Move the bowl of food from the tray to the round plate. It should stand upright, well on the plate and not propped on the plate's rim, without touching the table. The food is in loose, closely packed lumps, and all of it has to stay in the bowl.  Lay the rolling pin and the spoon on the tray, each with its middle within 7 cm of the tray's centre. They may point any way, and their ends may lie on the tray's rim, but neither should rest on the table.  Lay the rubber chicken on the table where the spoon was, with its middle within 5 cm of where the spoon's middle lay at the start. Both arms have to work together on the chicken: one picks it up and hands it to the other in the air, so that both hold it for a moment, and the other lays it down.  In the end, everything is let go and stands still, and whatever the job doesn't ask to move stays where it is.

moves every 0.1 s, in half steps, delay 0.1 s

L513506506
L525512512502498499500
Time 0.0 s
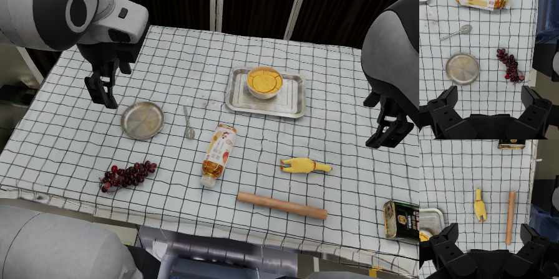C562 R579617327498600500480500402085e557534211 L457620349500600498483498401085e435533235

L558528527502494499493
L589546537504492499493
L622566549502488499486
L642582557500488500493
L652590562499486498487
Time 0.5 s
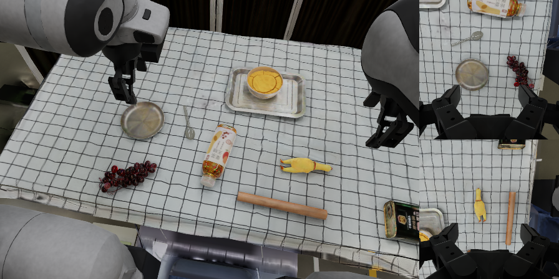C562 R579617327498600500480500402085e557534211 L470624355498600505487505401071e438531242

L654590568499486496493
L656586571499486496487
L654584572499484496493
L654582574499484496487
L652582575499486498493
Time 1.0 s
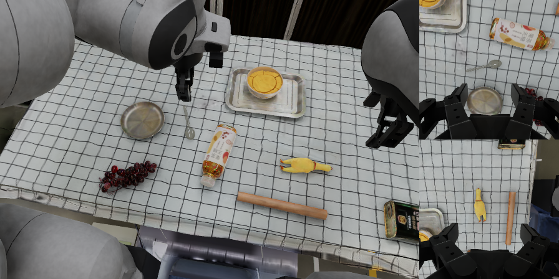C562 R579617327498600500480500402085e557534211 L494636365499600509494509401059e445527262

L649584576500486500487
L649586578502486499493
L651588577502486499487
L651590577504486499493
L651594575504486499485
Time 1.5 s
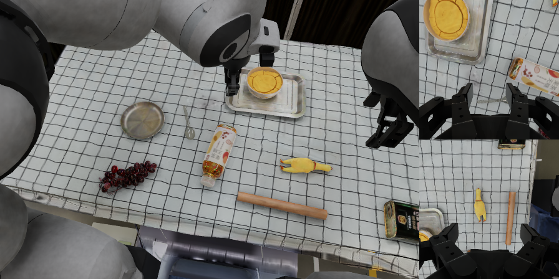C562 R579617327498600500480500402085e557534211 L522650378499599513503513401039e455531290

L648600574504484499491
L633604568502488499491
L620606567503492501500
L589594556
L562580546
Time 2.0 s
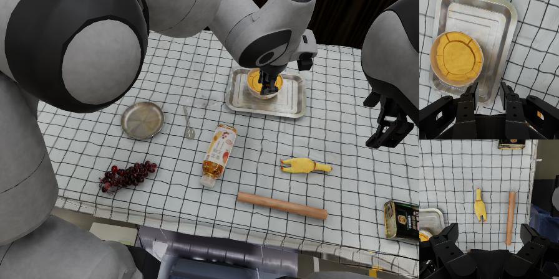C562 R579617327498600500480500402085e557534211 L545665387499599514509514401030e466542310

L536554532
L517530524
L508514516
L505508513
L503508509
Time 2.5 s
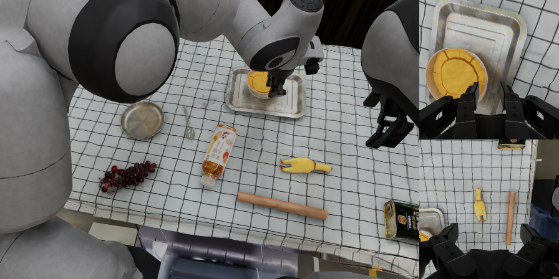C562 R579617327498600500480500402085e557534211 L549670390499599514510514401030e471549316

L503510508
L502510506
L503510503
L503510503
L501506504
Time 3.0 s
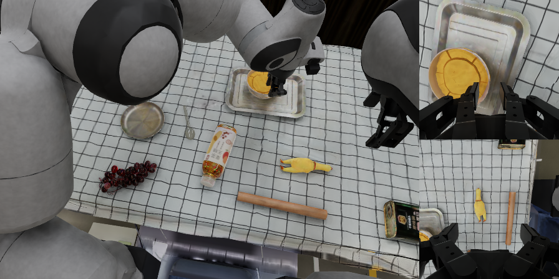C562 R579617327498600500480500402085e557534211 L549671390498599515510515402030e472549316

L501504502
L499500503
hold
L497496499
L497496499
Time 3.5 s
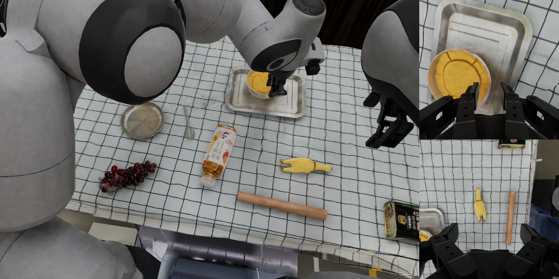C562 R579617327498600500480500402085e557534211 L549672391498599515510515402030e472550317

L497498497
L497498497
L499498498
L499498498
hold
L497512499
L496526501
L495538504
L498546505
L500546506
L504540507
L509528508
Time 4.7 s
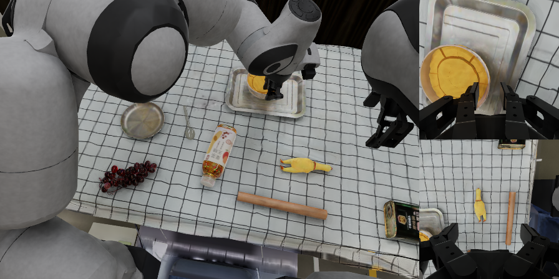C562 R579617327498600500480500402085e557534211 L547677391496599514510515402030e473552318

L511516507
L511508509
L511504509
L511506509
L509506508
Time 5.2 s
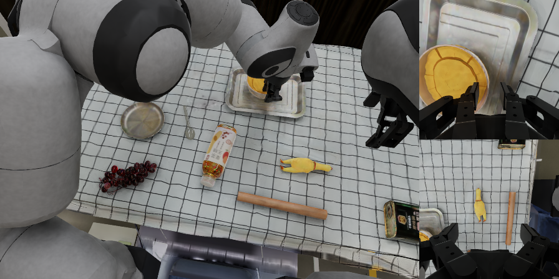C562 R579617327498600500480500402085e557534211 L548679391497599514510514402030e473553319

L508508506
L506508504
L505506502
L503502501
L500498500500500500470
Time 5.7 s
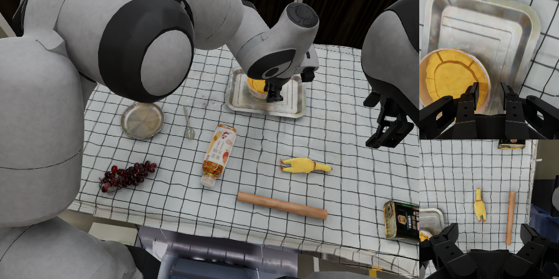C562 R579617327498600500480500402085e557534211 L549680392498599515510515402030e474554320

L500496500500500500470
L497496499500500500471
L497498499500500500485
hold
hold
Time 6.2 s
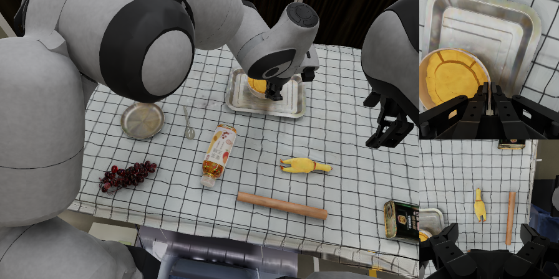C562 R579617327498600500480500402085e557534211 L549680392498599515510515402003e474554320

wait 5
L497482499
L497468499
L497438499
L497408497
L497398497
L497398492
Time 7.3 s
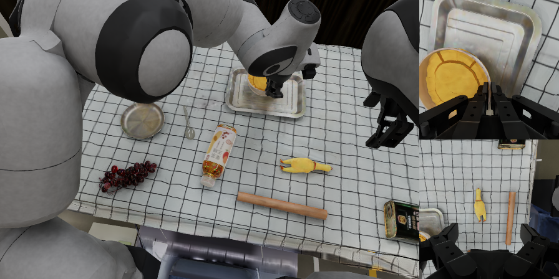C562 R579617327498600500480500402085e557534211 L549674394497599517511517402003e473552318

L498424488
L497452486493502498497
L497474484492502496497
L497486484490502497497
L497488484492502496497
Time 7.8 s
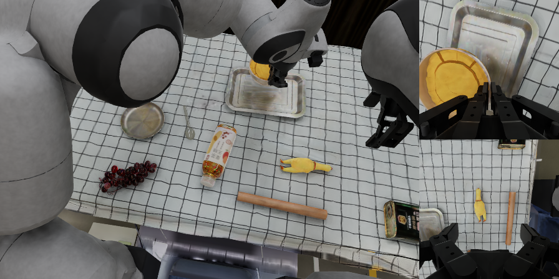C562 R579617327498600500480500402085e557534211 L549666394496598518511519402003e472548315

L499486485492504496497
L498486488495504498497
L497486491
L496488493
L496492495
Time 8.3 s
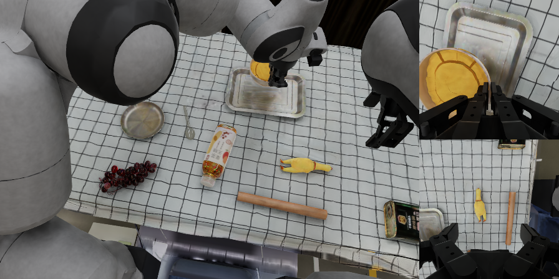C562 R579617327498600500480500402085e557534211 L549665393498599515510515402003e471548315

L497496497
hold
hold
hold
L503502503
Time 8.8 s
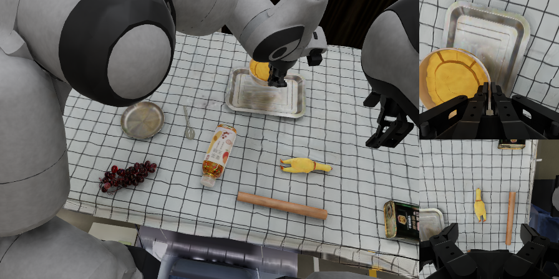C562 R579617327498600500480500402085e557534211 L548664392498599515510515402003e470547314

L503502503
L503502503
L503502503
L503502503
L503502503
L490502501500494500497
L478502497500490500497
L450502490500480500497
L425502484500472500497
L395498472502462499497
L376494466502456499497
L364490460504452499497
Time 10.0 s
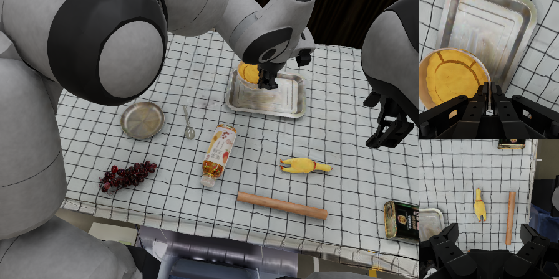C562 R579617327498600500480500402085e557534211 L539666391496599513522513403003e468544312

L360488455504452501497
L361488453504450501497
L365488451504450499497
L367490452504450499497
L368492454504450499497
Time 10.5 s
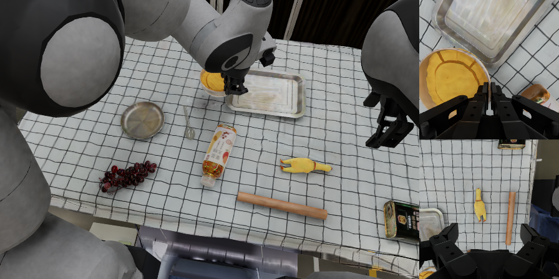C562 R579617327498600500480500402085e557534211 L515666385491599511549514414003e460536303

L368492454504450499497
L371492456504450499497
L371492456506450498497
L373492457506450498497
R492512496 L379496457506448498497
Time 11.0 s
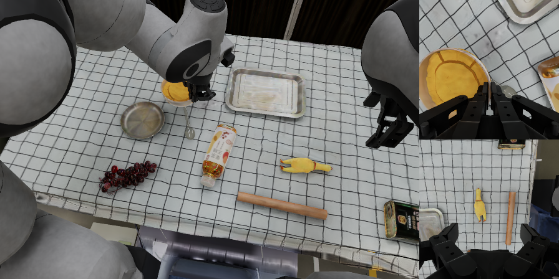C562 R579617327498600500480500402085e557534211 L490666379488599508572514432003e452531294

R483526493499500496500 L386498459504446499497
R463556485500500494493 L398504463504452499497
R444584479499502490493 L411508467504460499497
R426614470499504485487 L432516475506474498497
R415632462499504485493 L449524480506484498497
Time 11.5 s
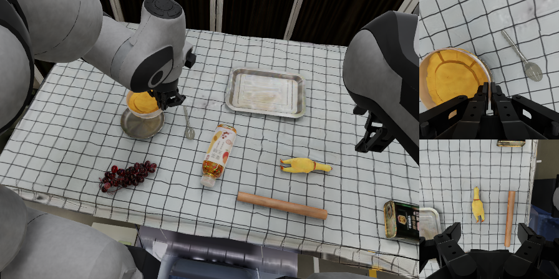C562 R575624326501600499481499402077e557534211 L469668373486599504588515455003e447529288

R409638457499504485488 L470536487504492499497
R409640457499504485494 L485546493
R412640458499504485488 L493546498
R411640463497504486493 L497548503
R412644465497506486486 L498548507
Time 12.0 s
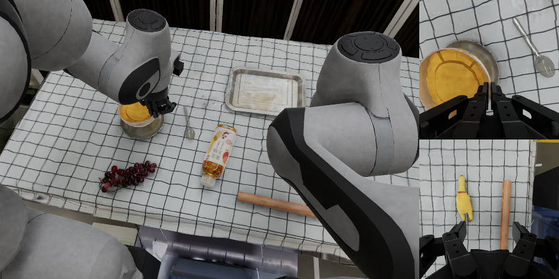C562 R558649319514599499480502402058e555533215 L465673370488599504590513459003e446529290

R410646465495506485492 L496546508
R412640467493506492493 L497534510
R417634467493504498500 L495524510
R435610478494502502500 L496516512
R456588483494502502500 L496512514
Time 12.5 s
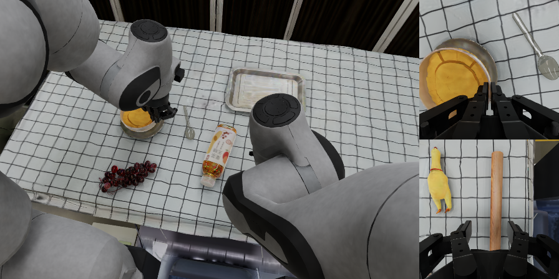C562 R544670313521598499479503402050e552528231 L465678369488599504590513459003e447530294

R476558491494504502500 L496510514504500505497
R487532500 L496510514
R492514507 L498510511
R494506508 L501510510
R494506506 L503508508500500500527
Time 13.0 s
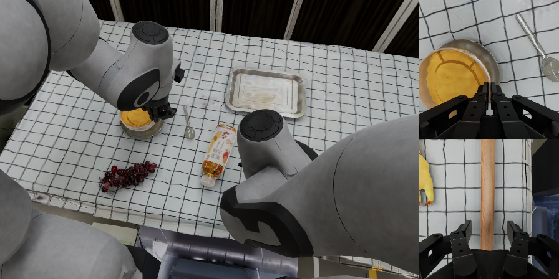C562 R540678311519598496478501402050e551527245 L464679370486599505590515460003e447531295

R495506504 L503504503500500500527
R496508501 L503500501500500500527
R496508501 L501498497500500500516
R496506501 L499500492500500500505
R498504501 L499502490
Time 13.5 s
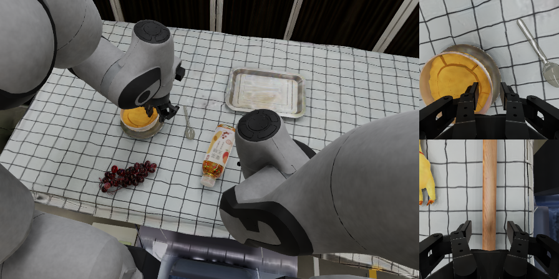C562 R540679312520598497478501403050e551527246 L464679372486599506590515460030e447531296

L499502490
L499502490
L501502489
L499502492
L500500494
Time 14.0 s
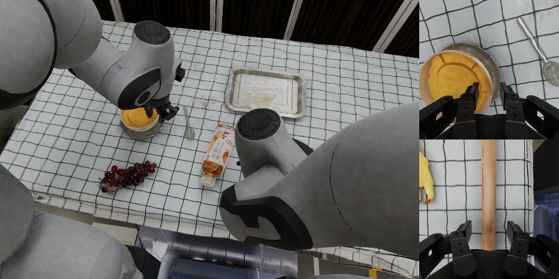C562 R539679312519598496477500403050e551527247 L464679371486599506590515460030e448531296

hold
hold
hold
L501496502
hold
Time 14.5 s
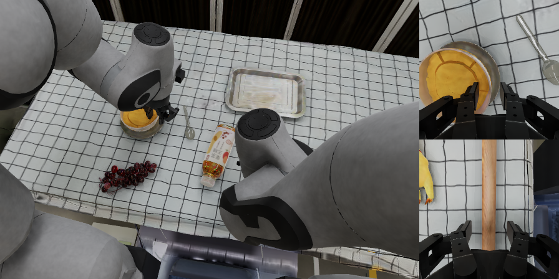C562 R539679312519598496477500403050e551527248 L464679371486599506590515460030e447531296

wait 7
R506516500 L502480499
R510534499 L505462496
R511552496 L509442495
R508568487 L511424490
R498568482492502507500 L517428488496482495500
R490560482491504510500 L519438487494466489500
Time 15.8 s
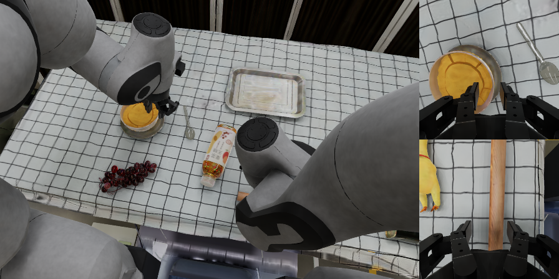C562 R544683313524597501480506402050e552527254 L465672372485599507591517462030e446529290

R481542488491504510500 L521450488495452485500
R480526498492504509500 L523462492494444483500
R482514504494504506500 L527466497494438481500
R487510506496502506500 L530466500494436481500
R491508503 L530466502492438482500
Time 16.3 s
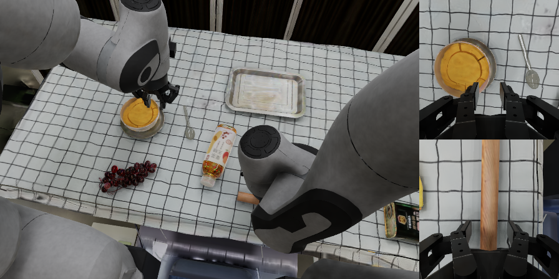C562 R543689311522598498479503402050e557528265 L467662371493600503600507496030e444527281

R492508501 L531464504492440482500
R492508501 L526474502494458487500
R494508500 L522484501495476491500
R494506500497502503460 L518494498496488493500
R496504499498500501460 L518498496494494494500
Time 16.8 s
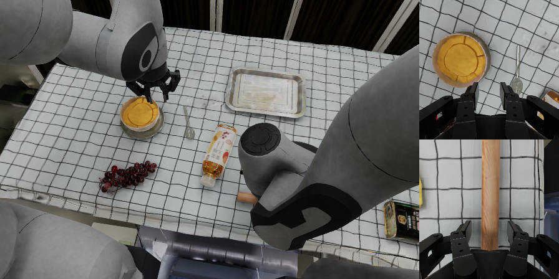C562 R542689311520598497478501402048e558529267 L468658373498600502598501519030e444527279

R499500498500500500460 L515500495494496494500
R502498499502498499469 L515500495494496496500
R504498499501498497475 L512500498
R504498499501498497475 L509500501
R504498499501500497475 L503500503
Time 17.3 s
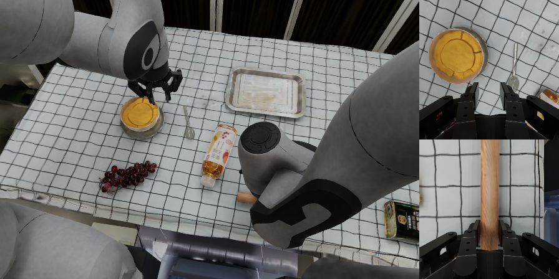C562 R542690312519598496478500402025e559529268 L470657372500600500598500522030e444527279

L498502505
L495504504
L495504504
L496506501
R504484499 L499506503
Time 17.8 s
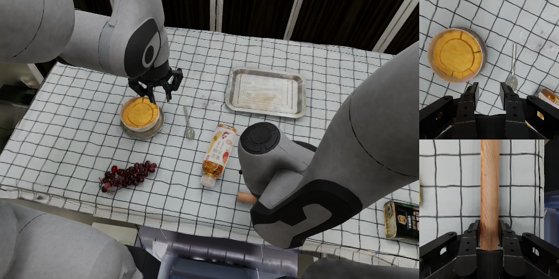C562 R542690312519598496478501402025e558529267 L470657372500600500597500523030e444527279

R504468499 L501506502
R504438499 L501506502
R508410499503496497490 L501504502
R513404502508492493490
R514406504513492494490
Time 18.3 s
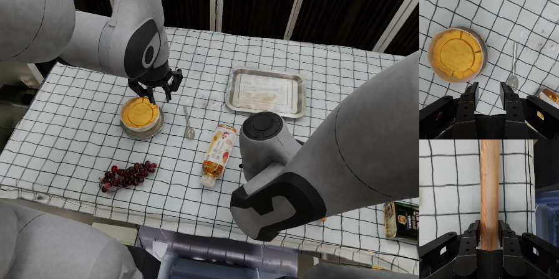C562 R540683311518598491475495403025e554528257 L470658372500600499598500522030e444527279

R516432503511494496490
R514460497508496499490
R511482494
R506494492
R502496493
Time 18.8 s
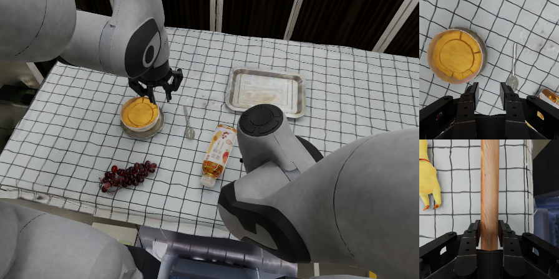C562 R542675312522598497477502403025e550527240 L470658372500600499598500522030e444527280

R500494494
R499494496
R501494497
R502494499
R503494501
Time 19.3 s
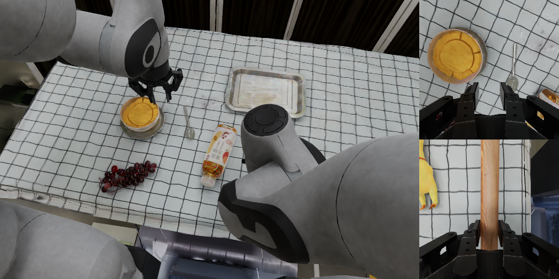C562 R542675311520598496478500402025e550527239 L470658372500600499598500522030e444527280

hold
hold
hold
hold
hold
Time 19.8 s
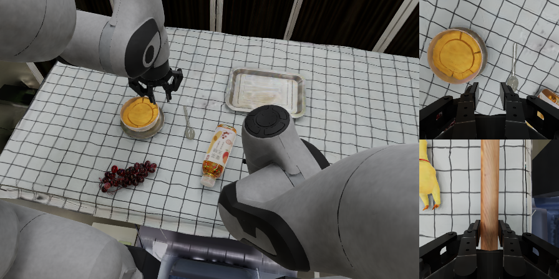C562 R542674311520598497478502402025e550527237 L471658372500600499598500522030e444527280

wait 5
R498494513498498501490
R497484528498494501490
R497474571498486501490
R496464611500480500490
R499468652499472498490
R498480674497468499490
R494500686492466503490
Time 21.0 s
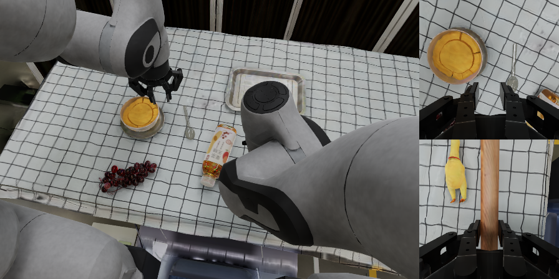C562 R543667328522597503492505400025e552527244 L471658372500600499598500522030e444527280

R489516690491466503490
R486526693489468506490
R485528696491468505490
R487528697493468504490
R490526698494466502490
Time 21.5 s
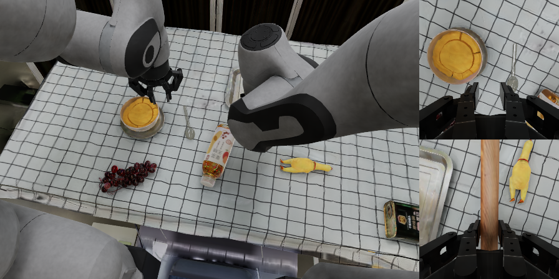C562 R542666357521598505511502401025e559530268 L471658372500600499598500522030e444527280

R493526695496464501490
R492530693498462501490
R493538670500468500490
R493546646499474498490
R493564610499484498490
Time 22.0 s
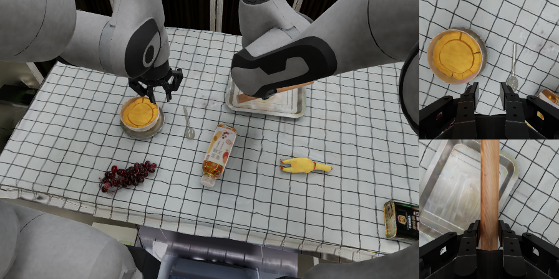C562 R542669390517598507534501406025e567541293 L471658372500600499598500522030e444527280

R495578584501490497490
R497588558501496497490 L511514502
R499594540 L521526506
R498578532 L545558514
R499562528506500498490 L568586519
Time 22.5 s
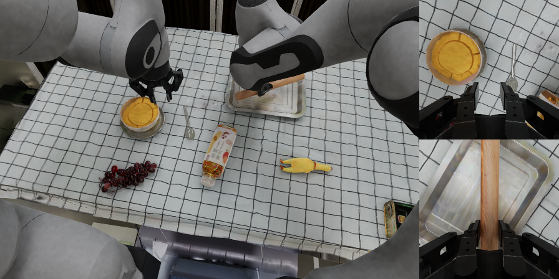C562 R541682397517598505538498408025e569551305 L471660373501600500598499521030e446528284

R499546528508502497490 L582610525
R498536526509502497490 L588622529
R496526527509502497490 L574608530
R496520525508504497490 L557588529
R498514524508504499490 L534552526
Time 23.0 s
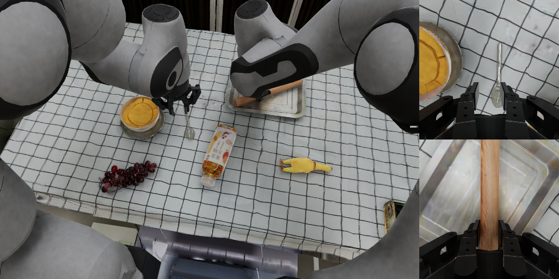C562 R541687397518598505539498408025e568555308 L483679375502600499598498521030e451533299

R498514524508504499490 L520520521
R500514523508504499490 L514498516
R500514523508504499490 L511488513
R498514520506502498515 L510486511
R498512513504502499515 L509488508
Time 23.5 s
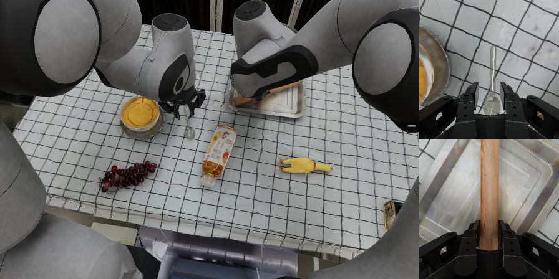C562 R541688399518598507538500407025e568556309 L485683377502600499598498522030e454536305

R499506509502500499515 L508490506
R499500504502500499508 L505492502
L501494497
R501496497 L497496497
R501498496 L495498498
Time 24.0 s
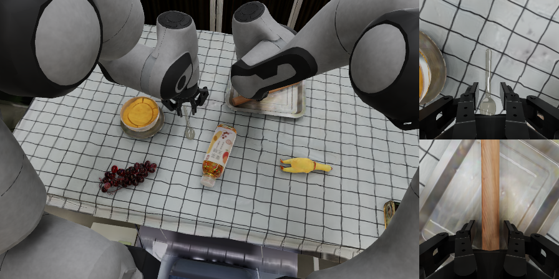C562 R541689401518598508538501407040e569557310 L486682378501600500598499522030e454536305

R501498496 L495498498
R501498496 L496496499
R502498495 L496496499
R502498495 L496496499
R502496495
R501496496
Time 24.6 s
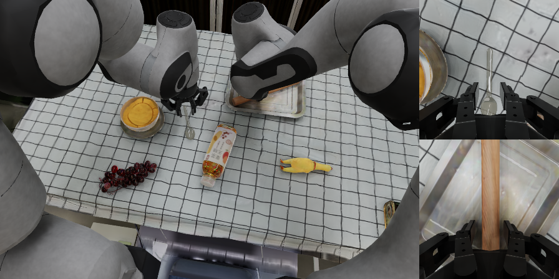C562 R541689401519598508538501407040e568557310 L486682378500600499598500522030e454536305

R501496496
R501496496
R501496496
R501496496
R501496496
R501498496
R501498496
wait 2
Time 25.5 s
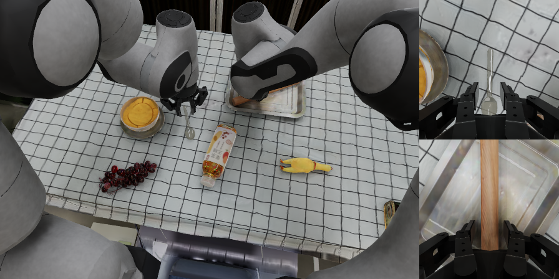C562 R541689400519598508538501407040e568557309 L485682378500600499598500522030e454536305

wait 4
R497486499 L503512501
R495470498 L502524499
R491446492 L502536499
R488426485 L503548503
R503430461494506508500 L504550505
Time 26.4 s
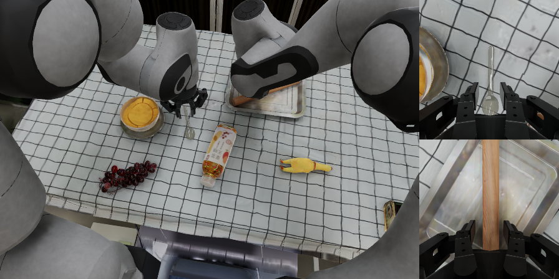C562 R541685401519598510538502408040e568554307 L485683376500600499598500521030e454536305

R523442437493512515500 L505550509
R555460403489518525500 L506544511
R579474380490522531500 L505538513
R595480364491526537500 L505534513
R599478356494528538500 L505532515
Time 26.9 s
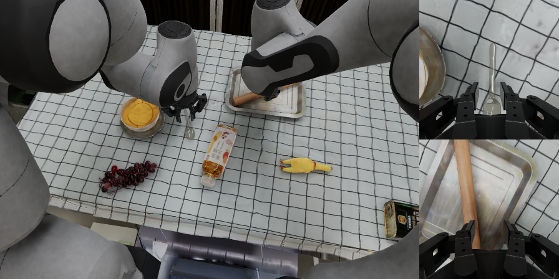C562 R547676390509599506526504404040e572545297 L485687375500600499598500521030e455537307

R598474354496528537500 L507528514
R594472356495528535500 L507526514
R591472359496528533500 L507524514
R589472364498528532500 L507524514
R587478371500530536500 L507522514
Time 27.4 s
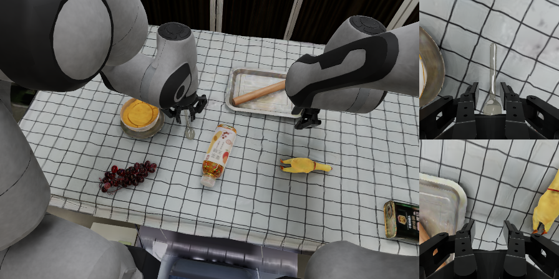C562 R569674361483598502501503400040e576533276 L485688375500600499598500521030e456538308

R586484373498532539500 L507522514
R575500386498522530500 L506516513
R564514402501512521500 L506510511
R539524436503504514500 L503502508500500500470
R517528463503498509500 L501496504500500500470
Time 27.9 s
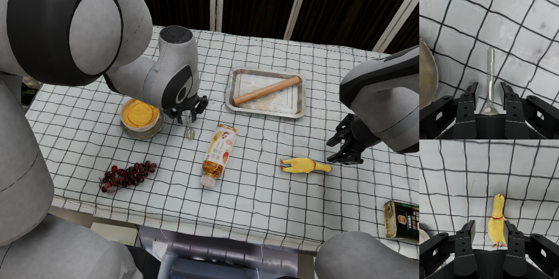C562 R586675339469595504485499401040e571529266 L486691377500600499598500521030e457540311

R499516492504496507500 L498496501500500500470
R489508512506496506500 L499498496500500500484
R486504522507494508500 L498498494500500500492
R487502524507494508500 L499498496500500500492
R487502524507494508500 L499484496500500500492
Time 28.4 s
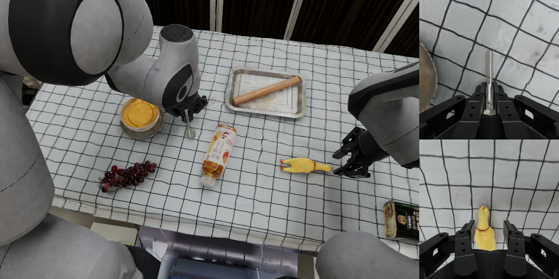C562 R588678334469595503484498401040e572529265 L486691378500600500598500521008e457540311

R487502524507494508500 L499468496
R487502524507496508500 L498438494
R489502523504498507500 L498410494
R492500520 L498400494
R496500514 L499400492
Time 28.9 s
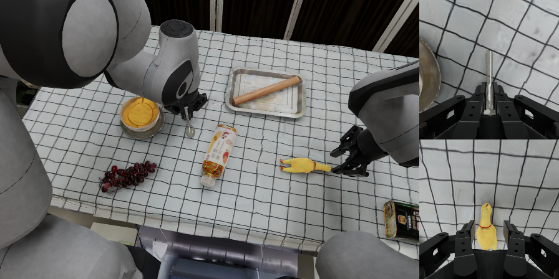C562 R587678335467594505486500401040e573529266 L486686378500600500598500522008e456538309

R500500506 L498426488
L499452484
R502498495 L499476479
R502498495 L499488477
R501498496 L499490477
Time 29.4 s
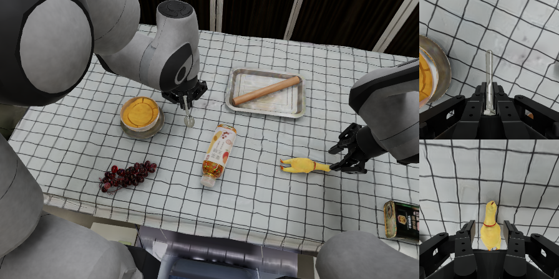C562 R587678337465594506486501401040e575530267 L486677380499600501598500522008e453534302

R501498496 L499490479
R501498496 L500488481
R501498496 L504486486
R501498496 L503486490
R501498496 L502490495
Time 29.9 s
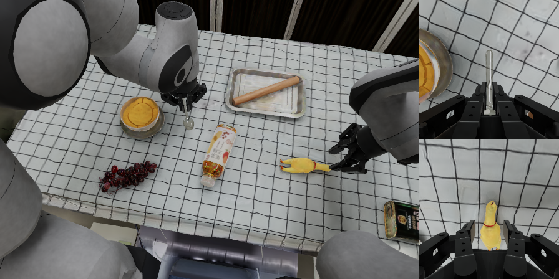C562 R587678337465594506486501401040e575530267 L486676377500600500598500522008e453534300

R501498496 L499496498
R501498496
R501498496 L499504503
R501498496 L499506504
R501498496 L499504504
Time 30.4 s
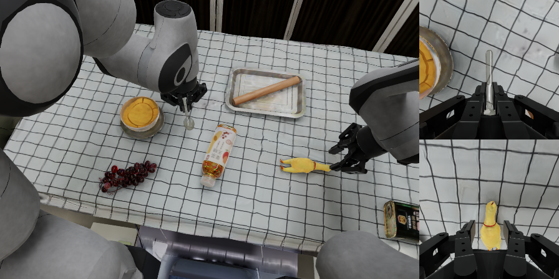C562 R587678337465594506486501401040e575530267 L486675377500600500598500521008e453533299

R501498496 L499504504
R501498496 L499504504
R501498496 L499504504
R501498496 L499504504
R501498496 L501504504
L501504504
L503504503
L503504503
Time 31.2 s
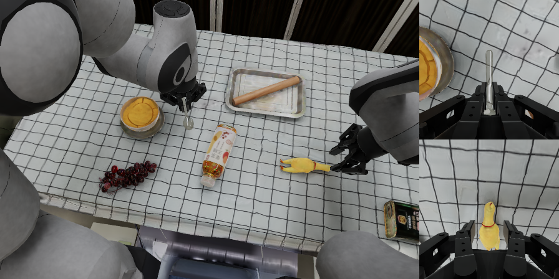C562 R587678336466594505486500401040e575529267 L485675377500600500598500522008e452533299

L503504503
L501504504
L501504504
L502502506
L502502506
L502500506
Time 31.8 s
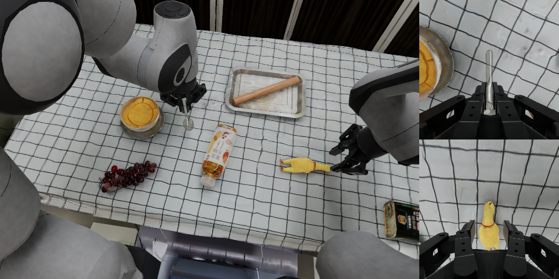C562 R587678336466594505486500401040e574529266 L485675377500600499598500521008e453533299

L501500504
hold
hold
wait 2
L516500509500512500492
L529500517500522500492
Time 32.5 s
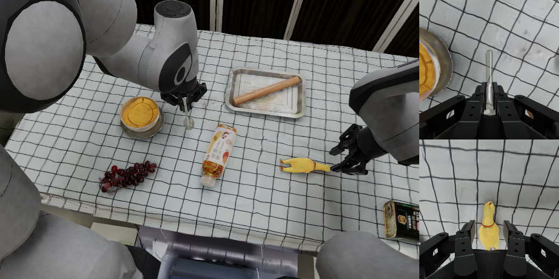C562 R587678336466594505486500401040e574529266 L486675377500600500598500521008e453533300

L556500534500540500492
L576500548498552501492
L586502555499560503492
L591504562497564503492
L589506562498568505492
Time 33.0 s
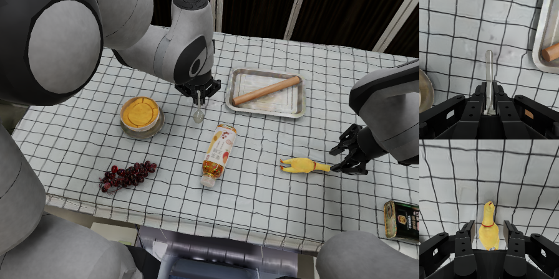C562 R587678336466594505486500401040e574529266 L500674384503600500599497490008e456537306

L588506565498568507492
L586504566500568506492
L586502566500568506492
L586502566503570508492
L585500568503570508492
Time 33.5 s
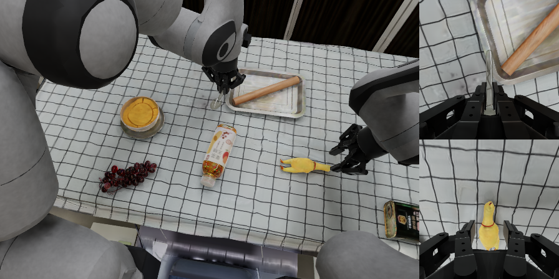C562 R587678336466594505486500401040e574529266 L517675395504600499586496449008e461545315

L584500566503570508492
L582500565503568508492
L576502561503568509492
L569504559503568509492
L562506553505566509492
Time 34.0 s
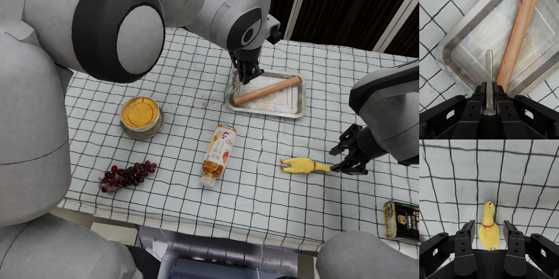C562 R587678336466594505486500401040e574529266 L531675403504600498560496420008e466553323

L555508551504564507492
L555516549505544509492
L555522549503526509492
L541538539503514509492
L527552529505508509492
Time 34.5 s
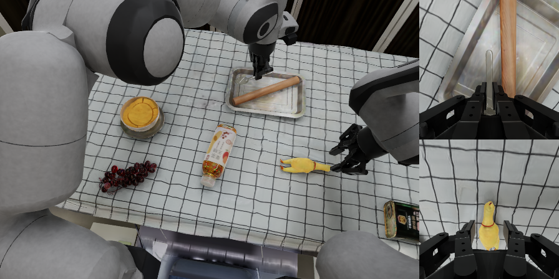C562 R587678336466594505486500401040e574529266 L543679411504600497534496406008e470564330

L509550520505506509492
L498540518506504511492
L496526518508504510492
L496514520510504509492
L496502518510504509492
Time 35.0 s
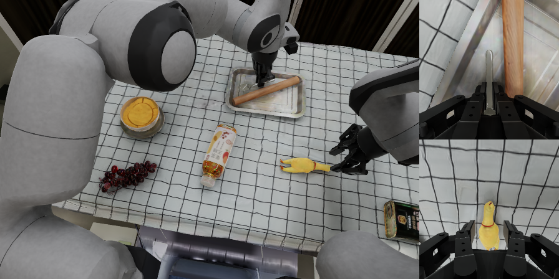C562 R587678336466594505486500401040e574529266 L545689411504600495533494406008e473572334

L498496518510504509492
L498492518510504509492
L497490516510504509492
L497492516510504509492
L494492515510504509492
L498492511509504508516
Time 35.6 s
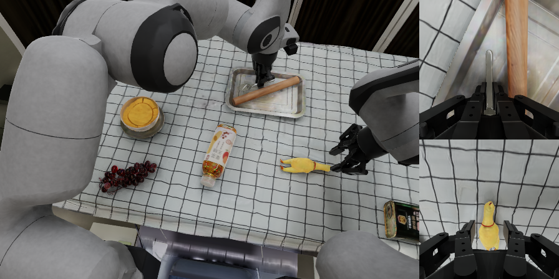C562 R587678336466594505486500401040e574529266 L545689412502600496532496406008e474573334

L498494507506502504516
L499494503503498503516
L496496501501498502508
L496498499
L495498498
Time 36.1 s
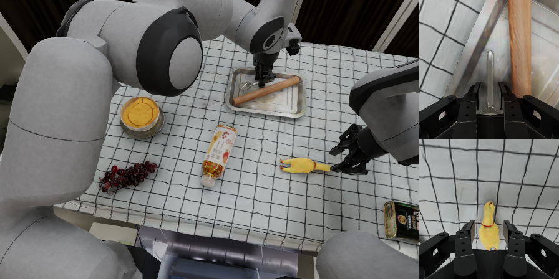C562 R587678336466594505486500401040e574529266 L545689414500600500531500405024e475573333

L497498497
L497498497
L497498497
L497498497
L497498497
L497498497
L499498496
L499498498
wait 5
R496512501 L499480498
R492526503 L499462498
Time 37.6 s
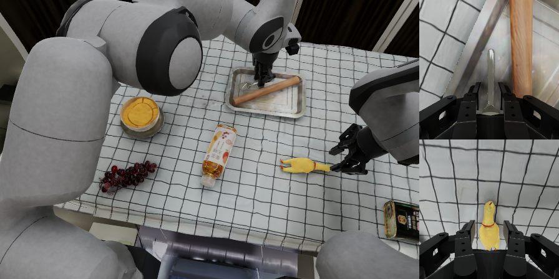C562 R587678336465594505486500401040e576530267 L545689414499600499531500405024e474571333

R487544505 L484440491500506494506
R485560505 L471424483501512489506
R484560503 L432418462499526479518
R487554500 L398416444500538470513
R493542498 L370416428500546462526
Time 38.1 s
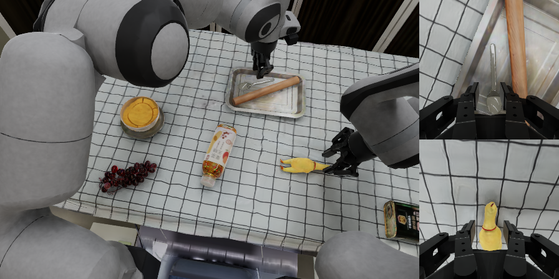C562 R583685337464593506485501401040e582532271 L540676414505600500522499403040e466562329

R502532499 L353416417500550458516
R506520500500498494500 L353420415503548459525
R511512501500498494500 L362424418503546461514
R513508500500498494500 L394442431507536470516
R513504500500498494500 L426456445507528477506
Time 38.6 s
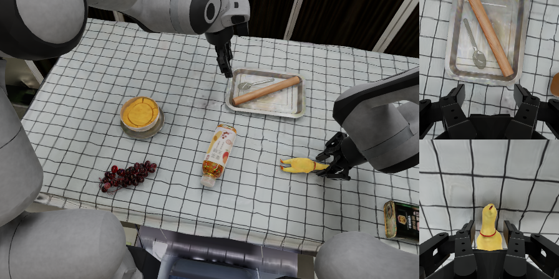C562 R581689337463593506485501401040e586534274 L516662404528596494494496400067e446545320

R513504500500498494500 L466476463506518485505
R513504500500498494500 L494490477503510490500
R510504499 L510496486502504493500
R506504498 L514500491501502491500
R501504497497500499460 L511500494501502491500
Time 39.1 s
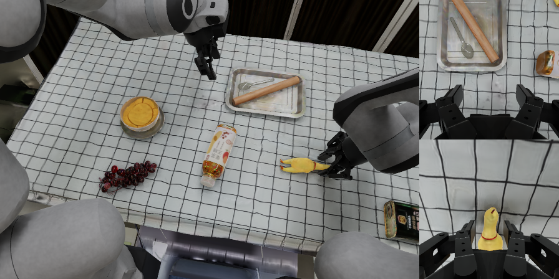C562 R583689337465594506486502401040e587535274 L508658398532595493485498401072e440539312

R499502498497502499460 L508500497502502493500
R499500498497502499463 L504500501
R500500500500500500479
R499500498500500500487
R499500498500500500487
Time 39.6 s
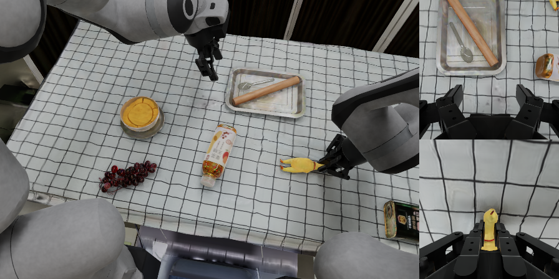C562 R583690337466594505486501401013e587535275 L509658398535593493484499401072e440539312

R499500498500500500487
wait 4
R499484498
R499470498
R499438498
R499410498
R502398499
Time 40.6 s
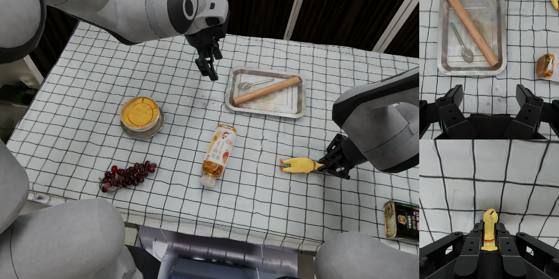C562 R583687337465593505486499401013e583533273 L509658398535594494484500401072e440539312

R504400499
R503426497
R500452494
R495474491
R492488488
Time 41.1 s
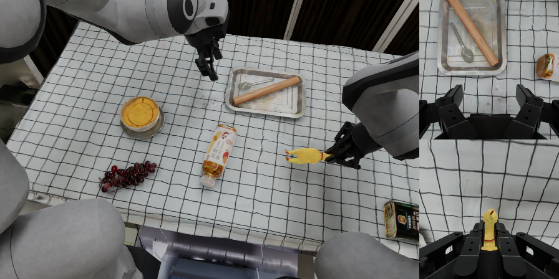C562 R584676339467594505486500401013e572529266 L509658398535594494484500401072e440539312

R492490488
R492490488
R495488491
R500488494
R502490495
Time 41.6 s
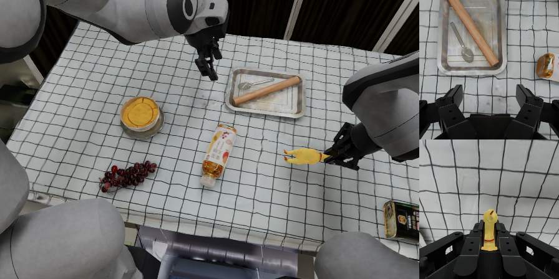C562 R583675338465594505485500401013e571529265 L509658398535594494484500401072e440539312

R503494497
hold
hold
hold
R499504503
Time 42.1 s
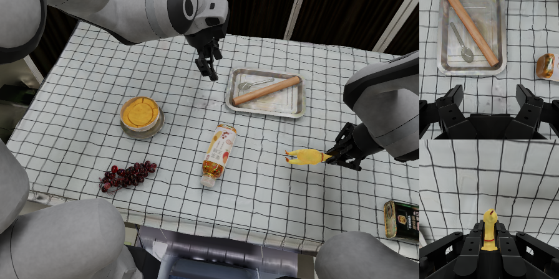C562 R583674337466594505486501401013e568528264 L509658398535594494484499401072e441538311

R499502503
R499502503
R499502503
R499502503
R499502503
R499502503
R485500512 L502494487
R471496520501502502490 L504488473
R440488542501504502490 L508478444
R416480563500508500490 L511468416
R389470584499512498490 L511460397
R375464598499514498490 L503456387
R369462604501516497490 L492462403
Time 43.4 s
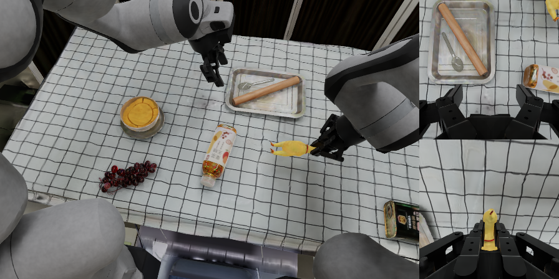C562 R569671345465594506483500401013e565528265 L514653386537592493485499401072e444534302

R367462605502516499490 L485472420502502506500
R369464604502516499490 L483486451
R369468606501516502490 L485496474
R381474602501514502490 L490504489
R386480598499514503490 L494506496
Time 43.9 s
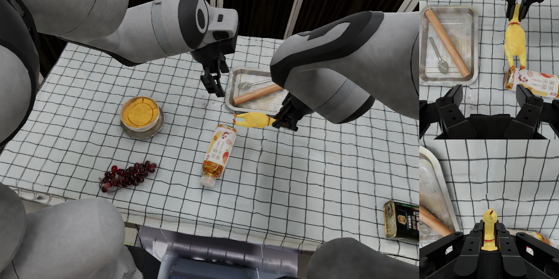C562 R546663360467594509476501403013e562529266 L513648377535594495485500401072e449529288

R412488581499512503490 L497506497
R430494568499510503490 L499506496
R461502547501508502490 L501506496
R484506533 L503506497
R498508524 L504504499
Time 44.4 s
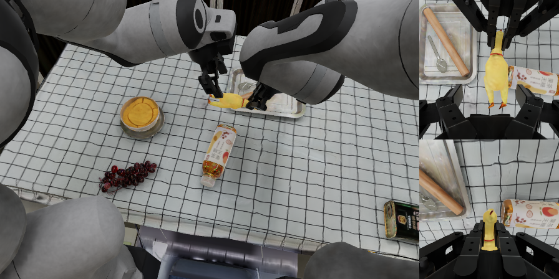C562 R531660370466594511472501404013e566531273 L511649376535594494484500401072e449529288

R502508518 L504502501
R502506518 L504502501
R497504516 L503502503
R495504510 L503502503
R496502506 L503502503
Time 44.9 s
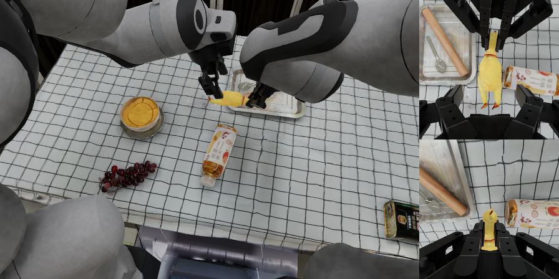C562 R531661373467594511470501405013e567531275 L512649376535594494484499401072e449529288

L503502503
L503500503
L501500504
L502498506
L502498506
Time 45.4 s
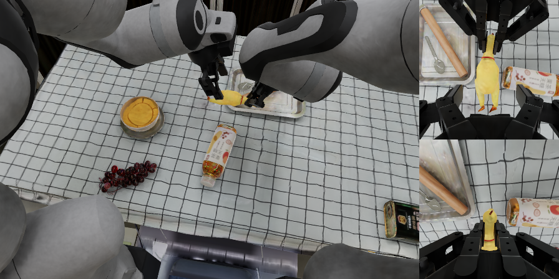C562 R531661373467594511470501405013e568532276 L512649376535593493484499401072e449529289

L502496506
L501498504
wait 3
L503514501500498500500
L504528501500496500500
L510540499
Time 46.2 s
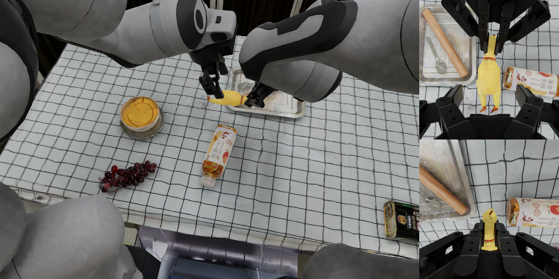C562 R531661373467594511470501405013e568532276 L512650377536593494484499401072e449529290

L513548494
L513550489
L509544489
L505536490501498508500
L502530493503498508500
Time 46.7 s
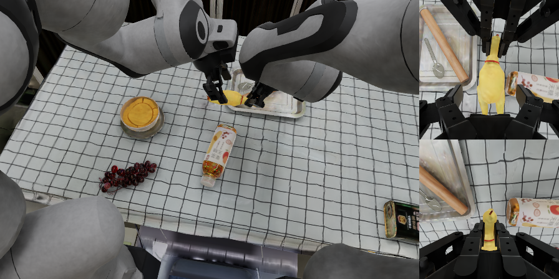C562 R531661373467594511470501405013e568532276 L515656377538592493485499401072e447531296

L502526493503498508500
L497522492503498508500
R501502496 L497522491501498508500
R501502496 L497524491501498508500
R501502496 L496520493501498508500
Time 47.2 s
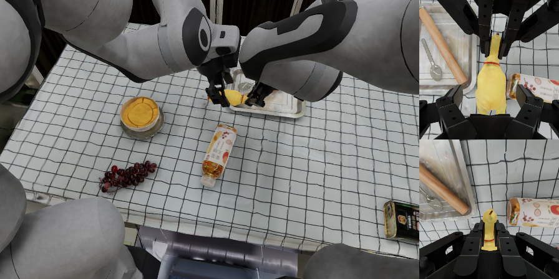C562 R531660373467594512470501405013e568532276 L517659377539592493485499401072e446532300

R501502496 L496516493501498508500
R501502496 L494512494501498508500
R501502496 L492508494501498510500
L492506496503498509500
L494506496503496508500
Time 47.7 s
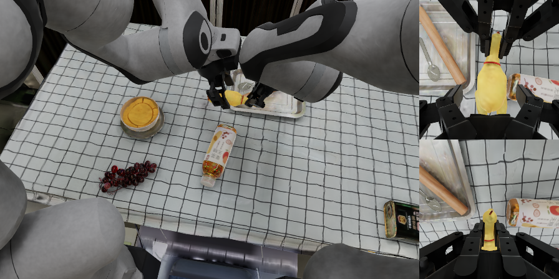C562 R531661373467594511470501405013e568532276 L516661376537592493484499401072e446533301

L494504496502498506500
L494504494
L492502496
L493500498501498502460
L496498499501498502460
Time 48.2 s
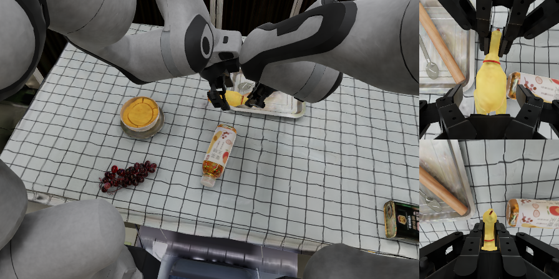C562 R531661373467594512470501405013e568532275 L516662376536593494485499401072e446533301

L497496499501500502460
L497496499501500502460
L497496499501500502460
L497494499500500500467
L497494499500500500467
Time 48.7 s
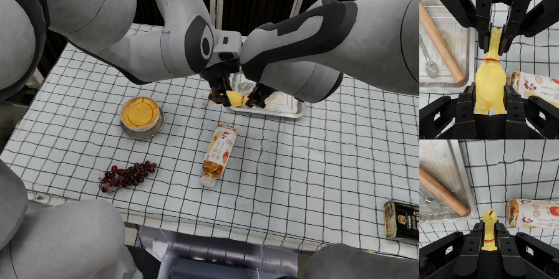C562 R531661373467594512470501405013e568532275 L516662376535593494486499401033e446533301

L497494499500500500467
L497496499
L497496499
hold
hold
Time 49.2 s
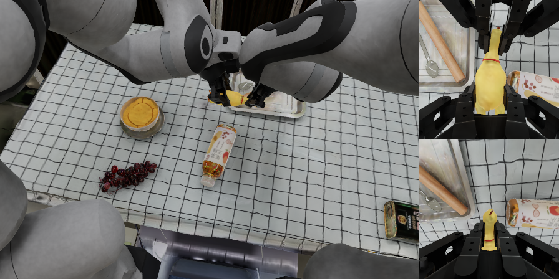C562 R531661373467594512470501405013e568532275 L516662376535594494486499401033e446533300

hold
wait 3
R501500502498500501531
R501500502498500501531
R501500502500500500531
R501500504500500500520
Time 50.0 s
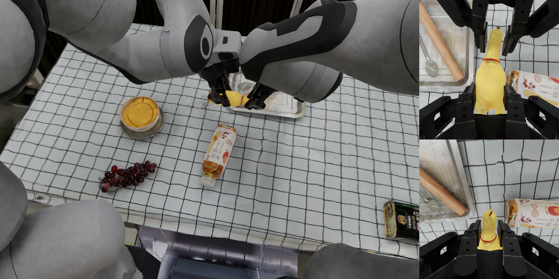C562 R531661372467594511470501405031e568532275 L516661375535594494486499401033e446533300

R499500504500500500507
R499500504 L503504501
R499500504 L503504501
R499500504 L503504501
R499500504 L503504501
R499500504 L504504501
R498500505 L504504501
R497500503 L504504501
R502486499 L504504501
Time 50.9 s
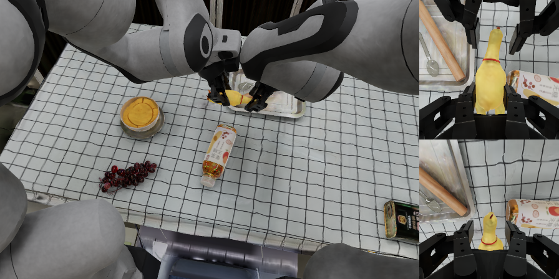C562 R531661373467594511470501405044e567531275 L515661376535594494486499401033e447532299

R508470497 L504504501
R519446494 L504504501
R530422490 L504504501
R556420485500500487514 L487502500500508500490
R578426480497498473514 L470498500500516500490
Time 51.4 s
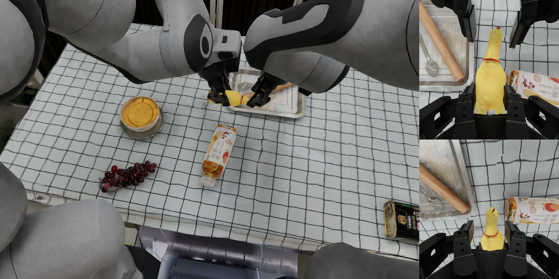C562 R534653373468594509470498405046e565530271 L515661375535594494485499401033e446532300

R599446474492498458530 L437494501500532500490
R613462472488500447519 L410490501500546500490
R597476475488502453525 L398488503502554499490
R578484480490502463512 L394488505503558501490
R546490486493500479508 L402494504504558505490
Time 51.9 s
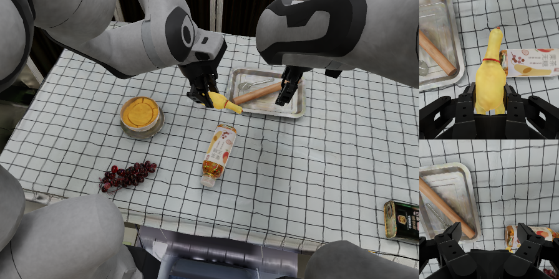C562 R551646370493600503471501404081e559528263 L504662375535592484461499408033e443533300

R525494492496500489500 L410502501504556507490
R511496494 L422520499505540509490
R507496496 L429538501503522508490
R504496494 L445560500501512508490
R502496495 L457580498500506506490
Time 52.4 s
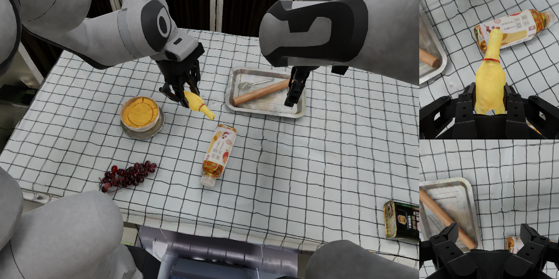C562 R555646369499600501471500404085e559528263 L490664375530593478439501421033e439533302

R503496497 L474592498502504506490
R503496497 L485600501502502506490
L492598501502504506490
L497592503502502506490
L498572505502502506490
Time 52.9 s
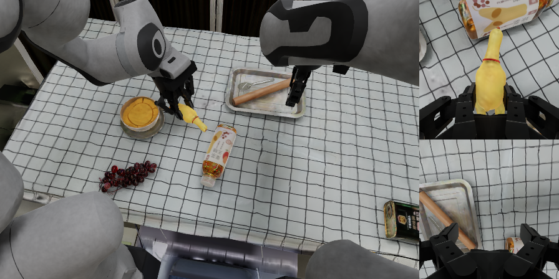C562 R555645369500600501470500405085e559528262 L486680374530592476437501422033e434539312

L497552510503500508490
R499504498 L496536512503500508490
R499504498 L495526516505500509490
R499504498 L496516518505500509490
R499504498 L495510516505500509490
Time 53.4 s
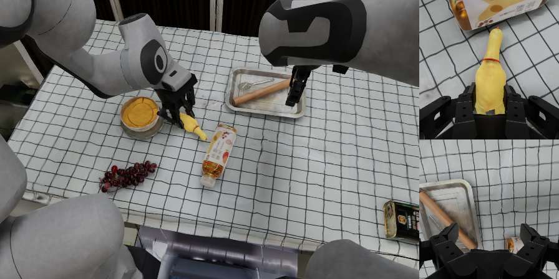C562 R555645369500600501471501404085e558528262 L486689373531592476437500422033e432544319

R499504498 L497506516503500509490
R499504498 L495504516503500509490
L495504516503498508490
L495504516503498508490
L496504514503498508525
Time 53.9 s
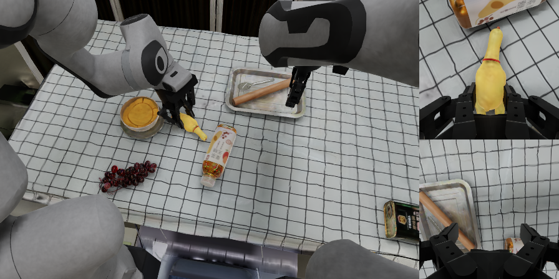C562 R555645368500600500471500404085e558528262 L485689374529593476436500423033e433544319

L499502509502498506525
L501502504501498502525
L500500500500500500519
L497500499500500500508
hold
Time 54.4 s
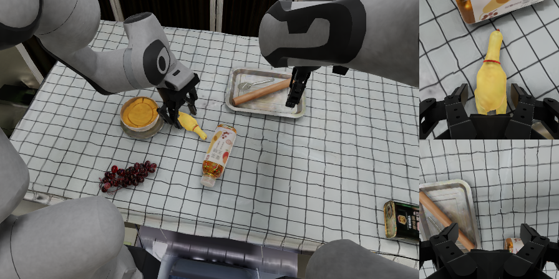C562 R555645368500600500471500404085e558528262 L485690375527594477437499422058e434545320

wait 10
L495482504
L490464508
L480424515
L473384520
L472350518
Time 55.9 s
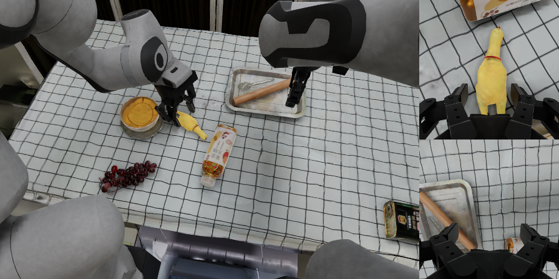C562 R555645368500600501471501404085e558528262 L484687377527593477438499422058e433543318

L477330512
L487348500502502499527
L497376491501502497527
L505420484501502497527
L511456482500502494515
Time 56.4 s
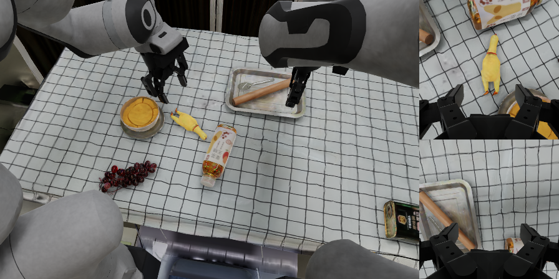C562 R555645368500600501471501404085e558528262 L479664381525594478438498422075e437534304

L512480481497502492500
L512490481497502492500
L511492482497502492500
L513492483497502492500
L509492484498502494500
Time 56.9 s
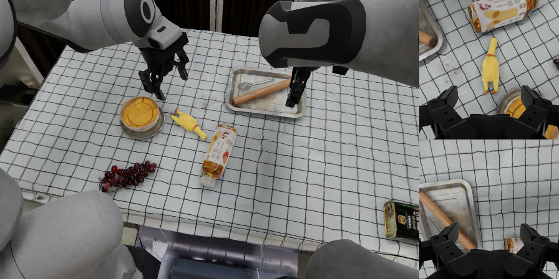C562 R555645368500600501471501404085e558528262 L479661381526594478437499422085e438533301

L504492488
L502492493
L499492496
L497492497
L497496499
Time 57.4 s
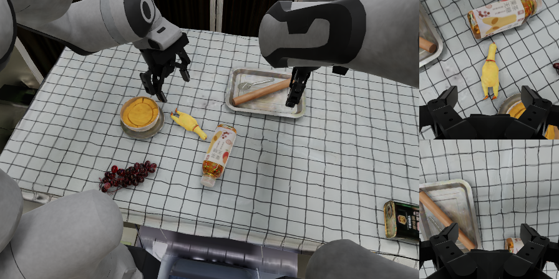C562 R555645368500600501471501404085e558528262 L480660379528593477437499422085e439532300

hold
hold
hold
hold
hold
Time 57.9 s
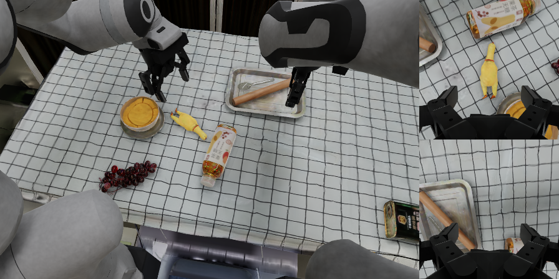C562 R555645368500600501471501404085e558528262 L480659379527594477437499422085e439532299

hold
hold
hold
hold
hold
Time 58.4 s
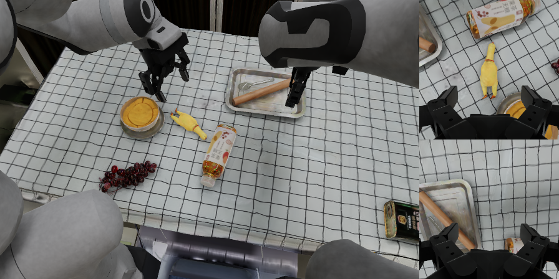C562 R555645368500600501471501404085e558528262 L480659379527594477437499422085e439532299

hold
hold
hold
hold
hold
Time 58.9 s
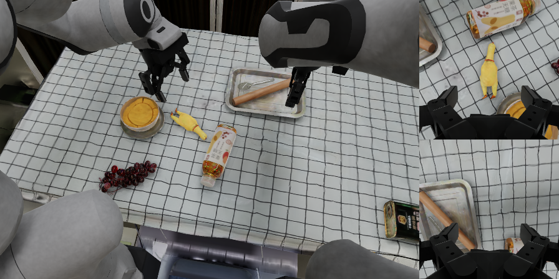C562 R555645368500600501471501404085e558528262 L480659379527594477437499422085e439532299

done
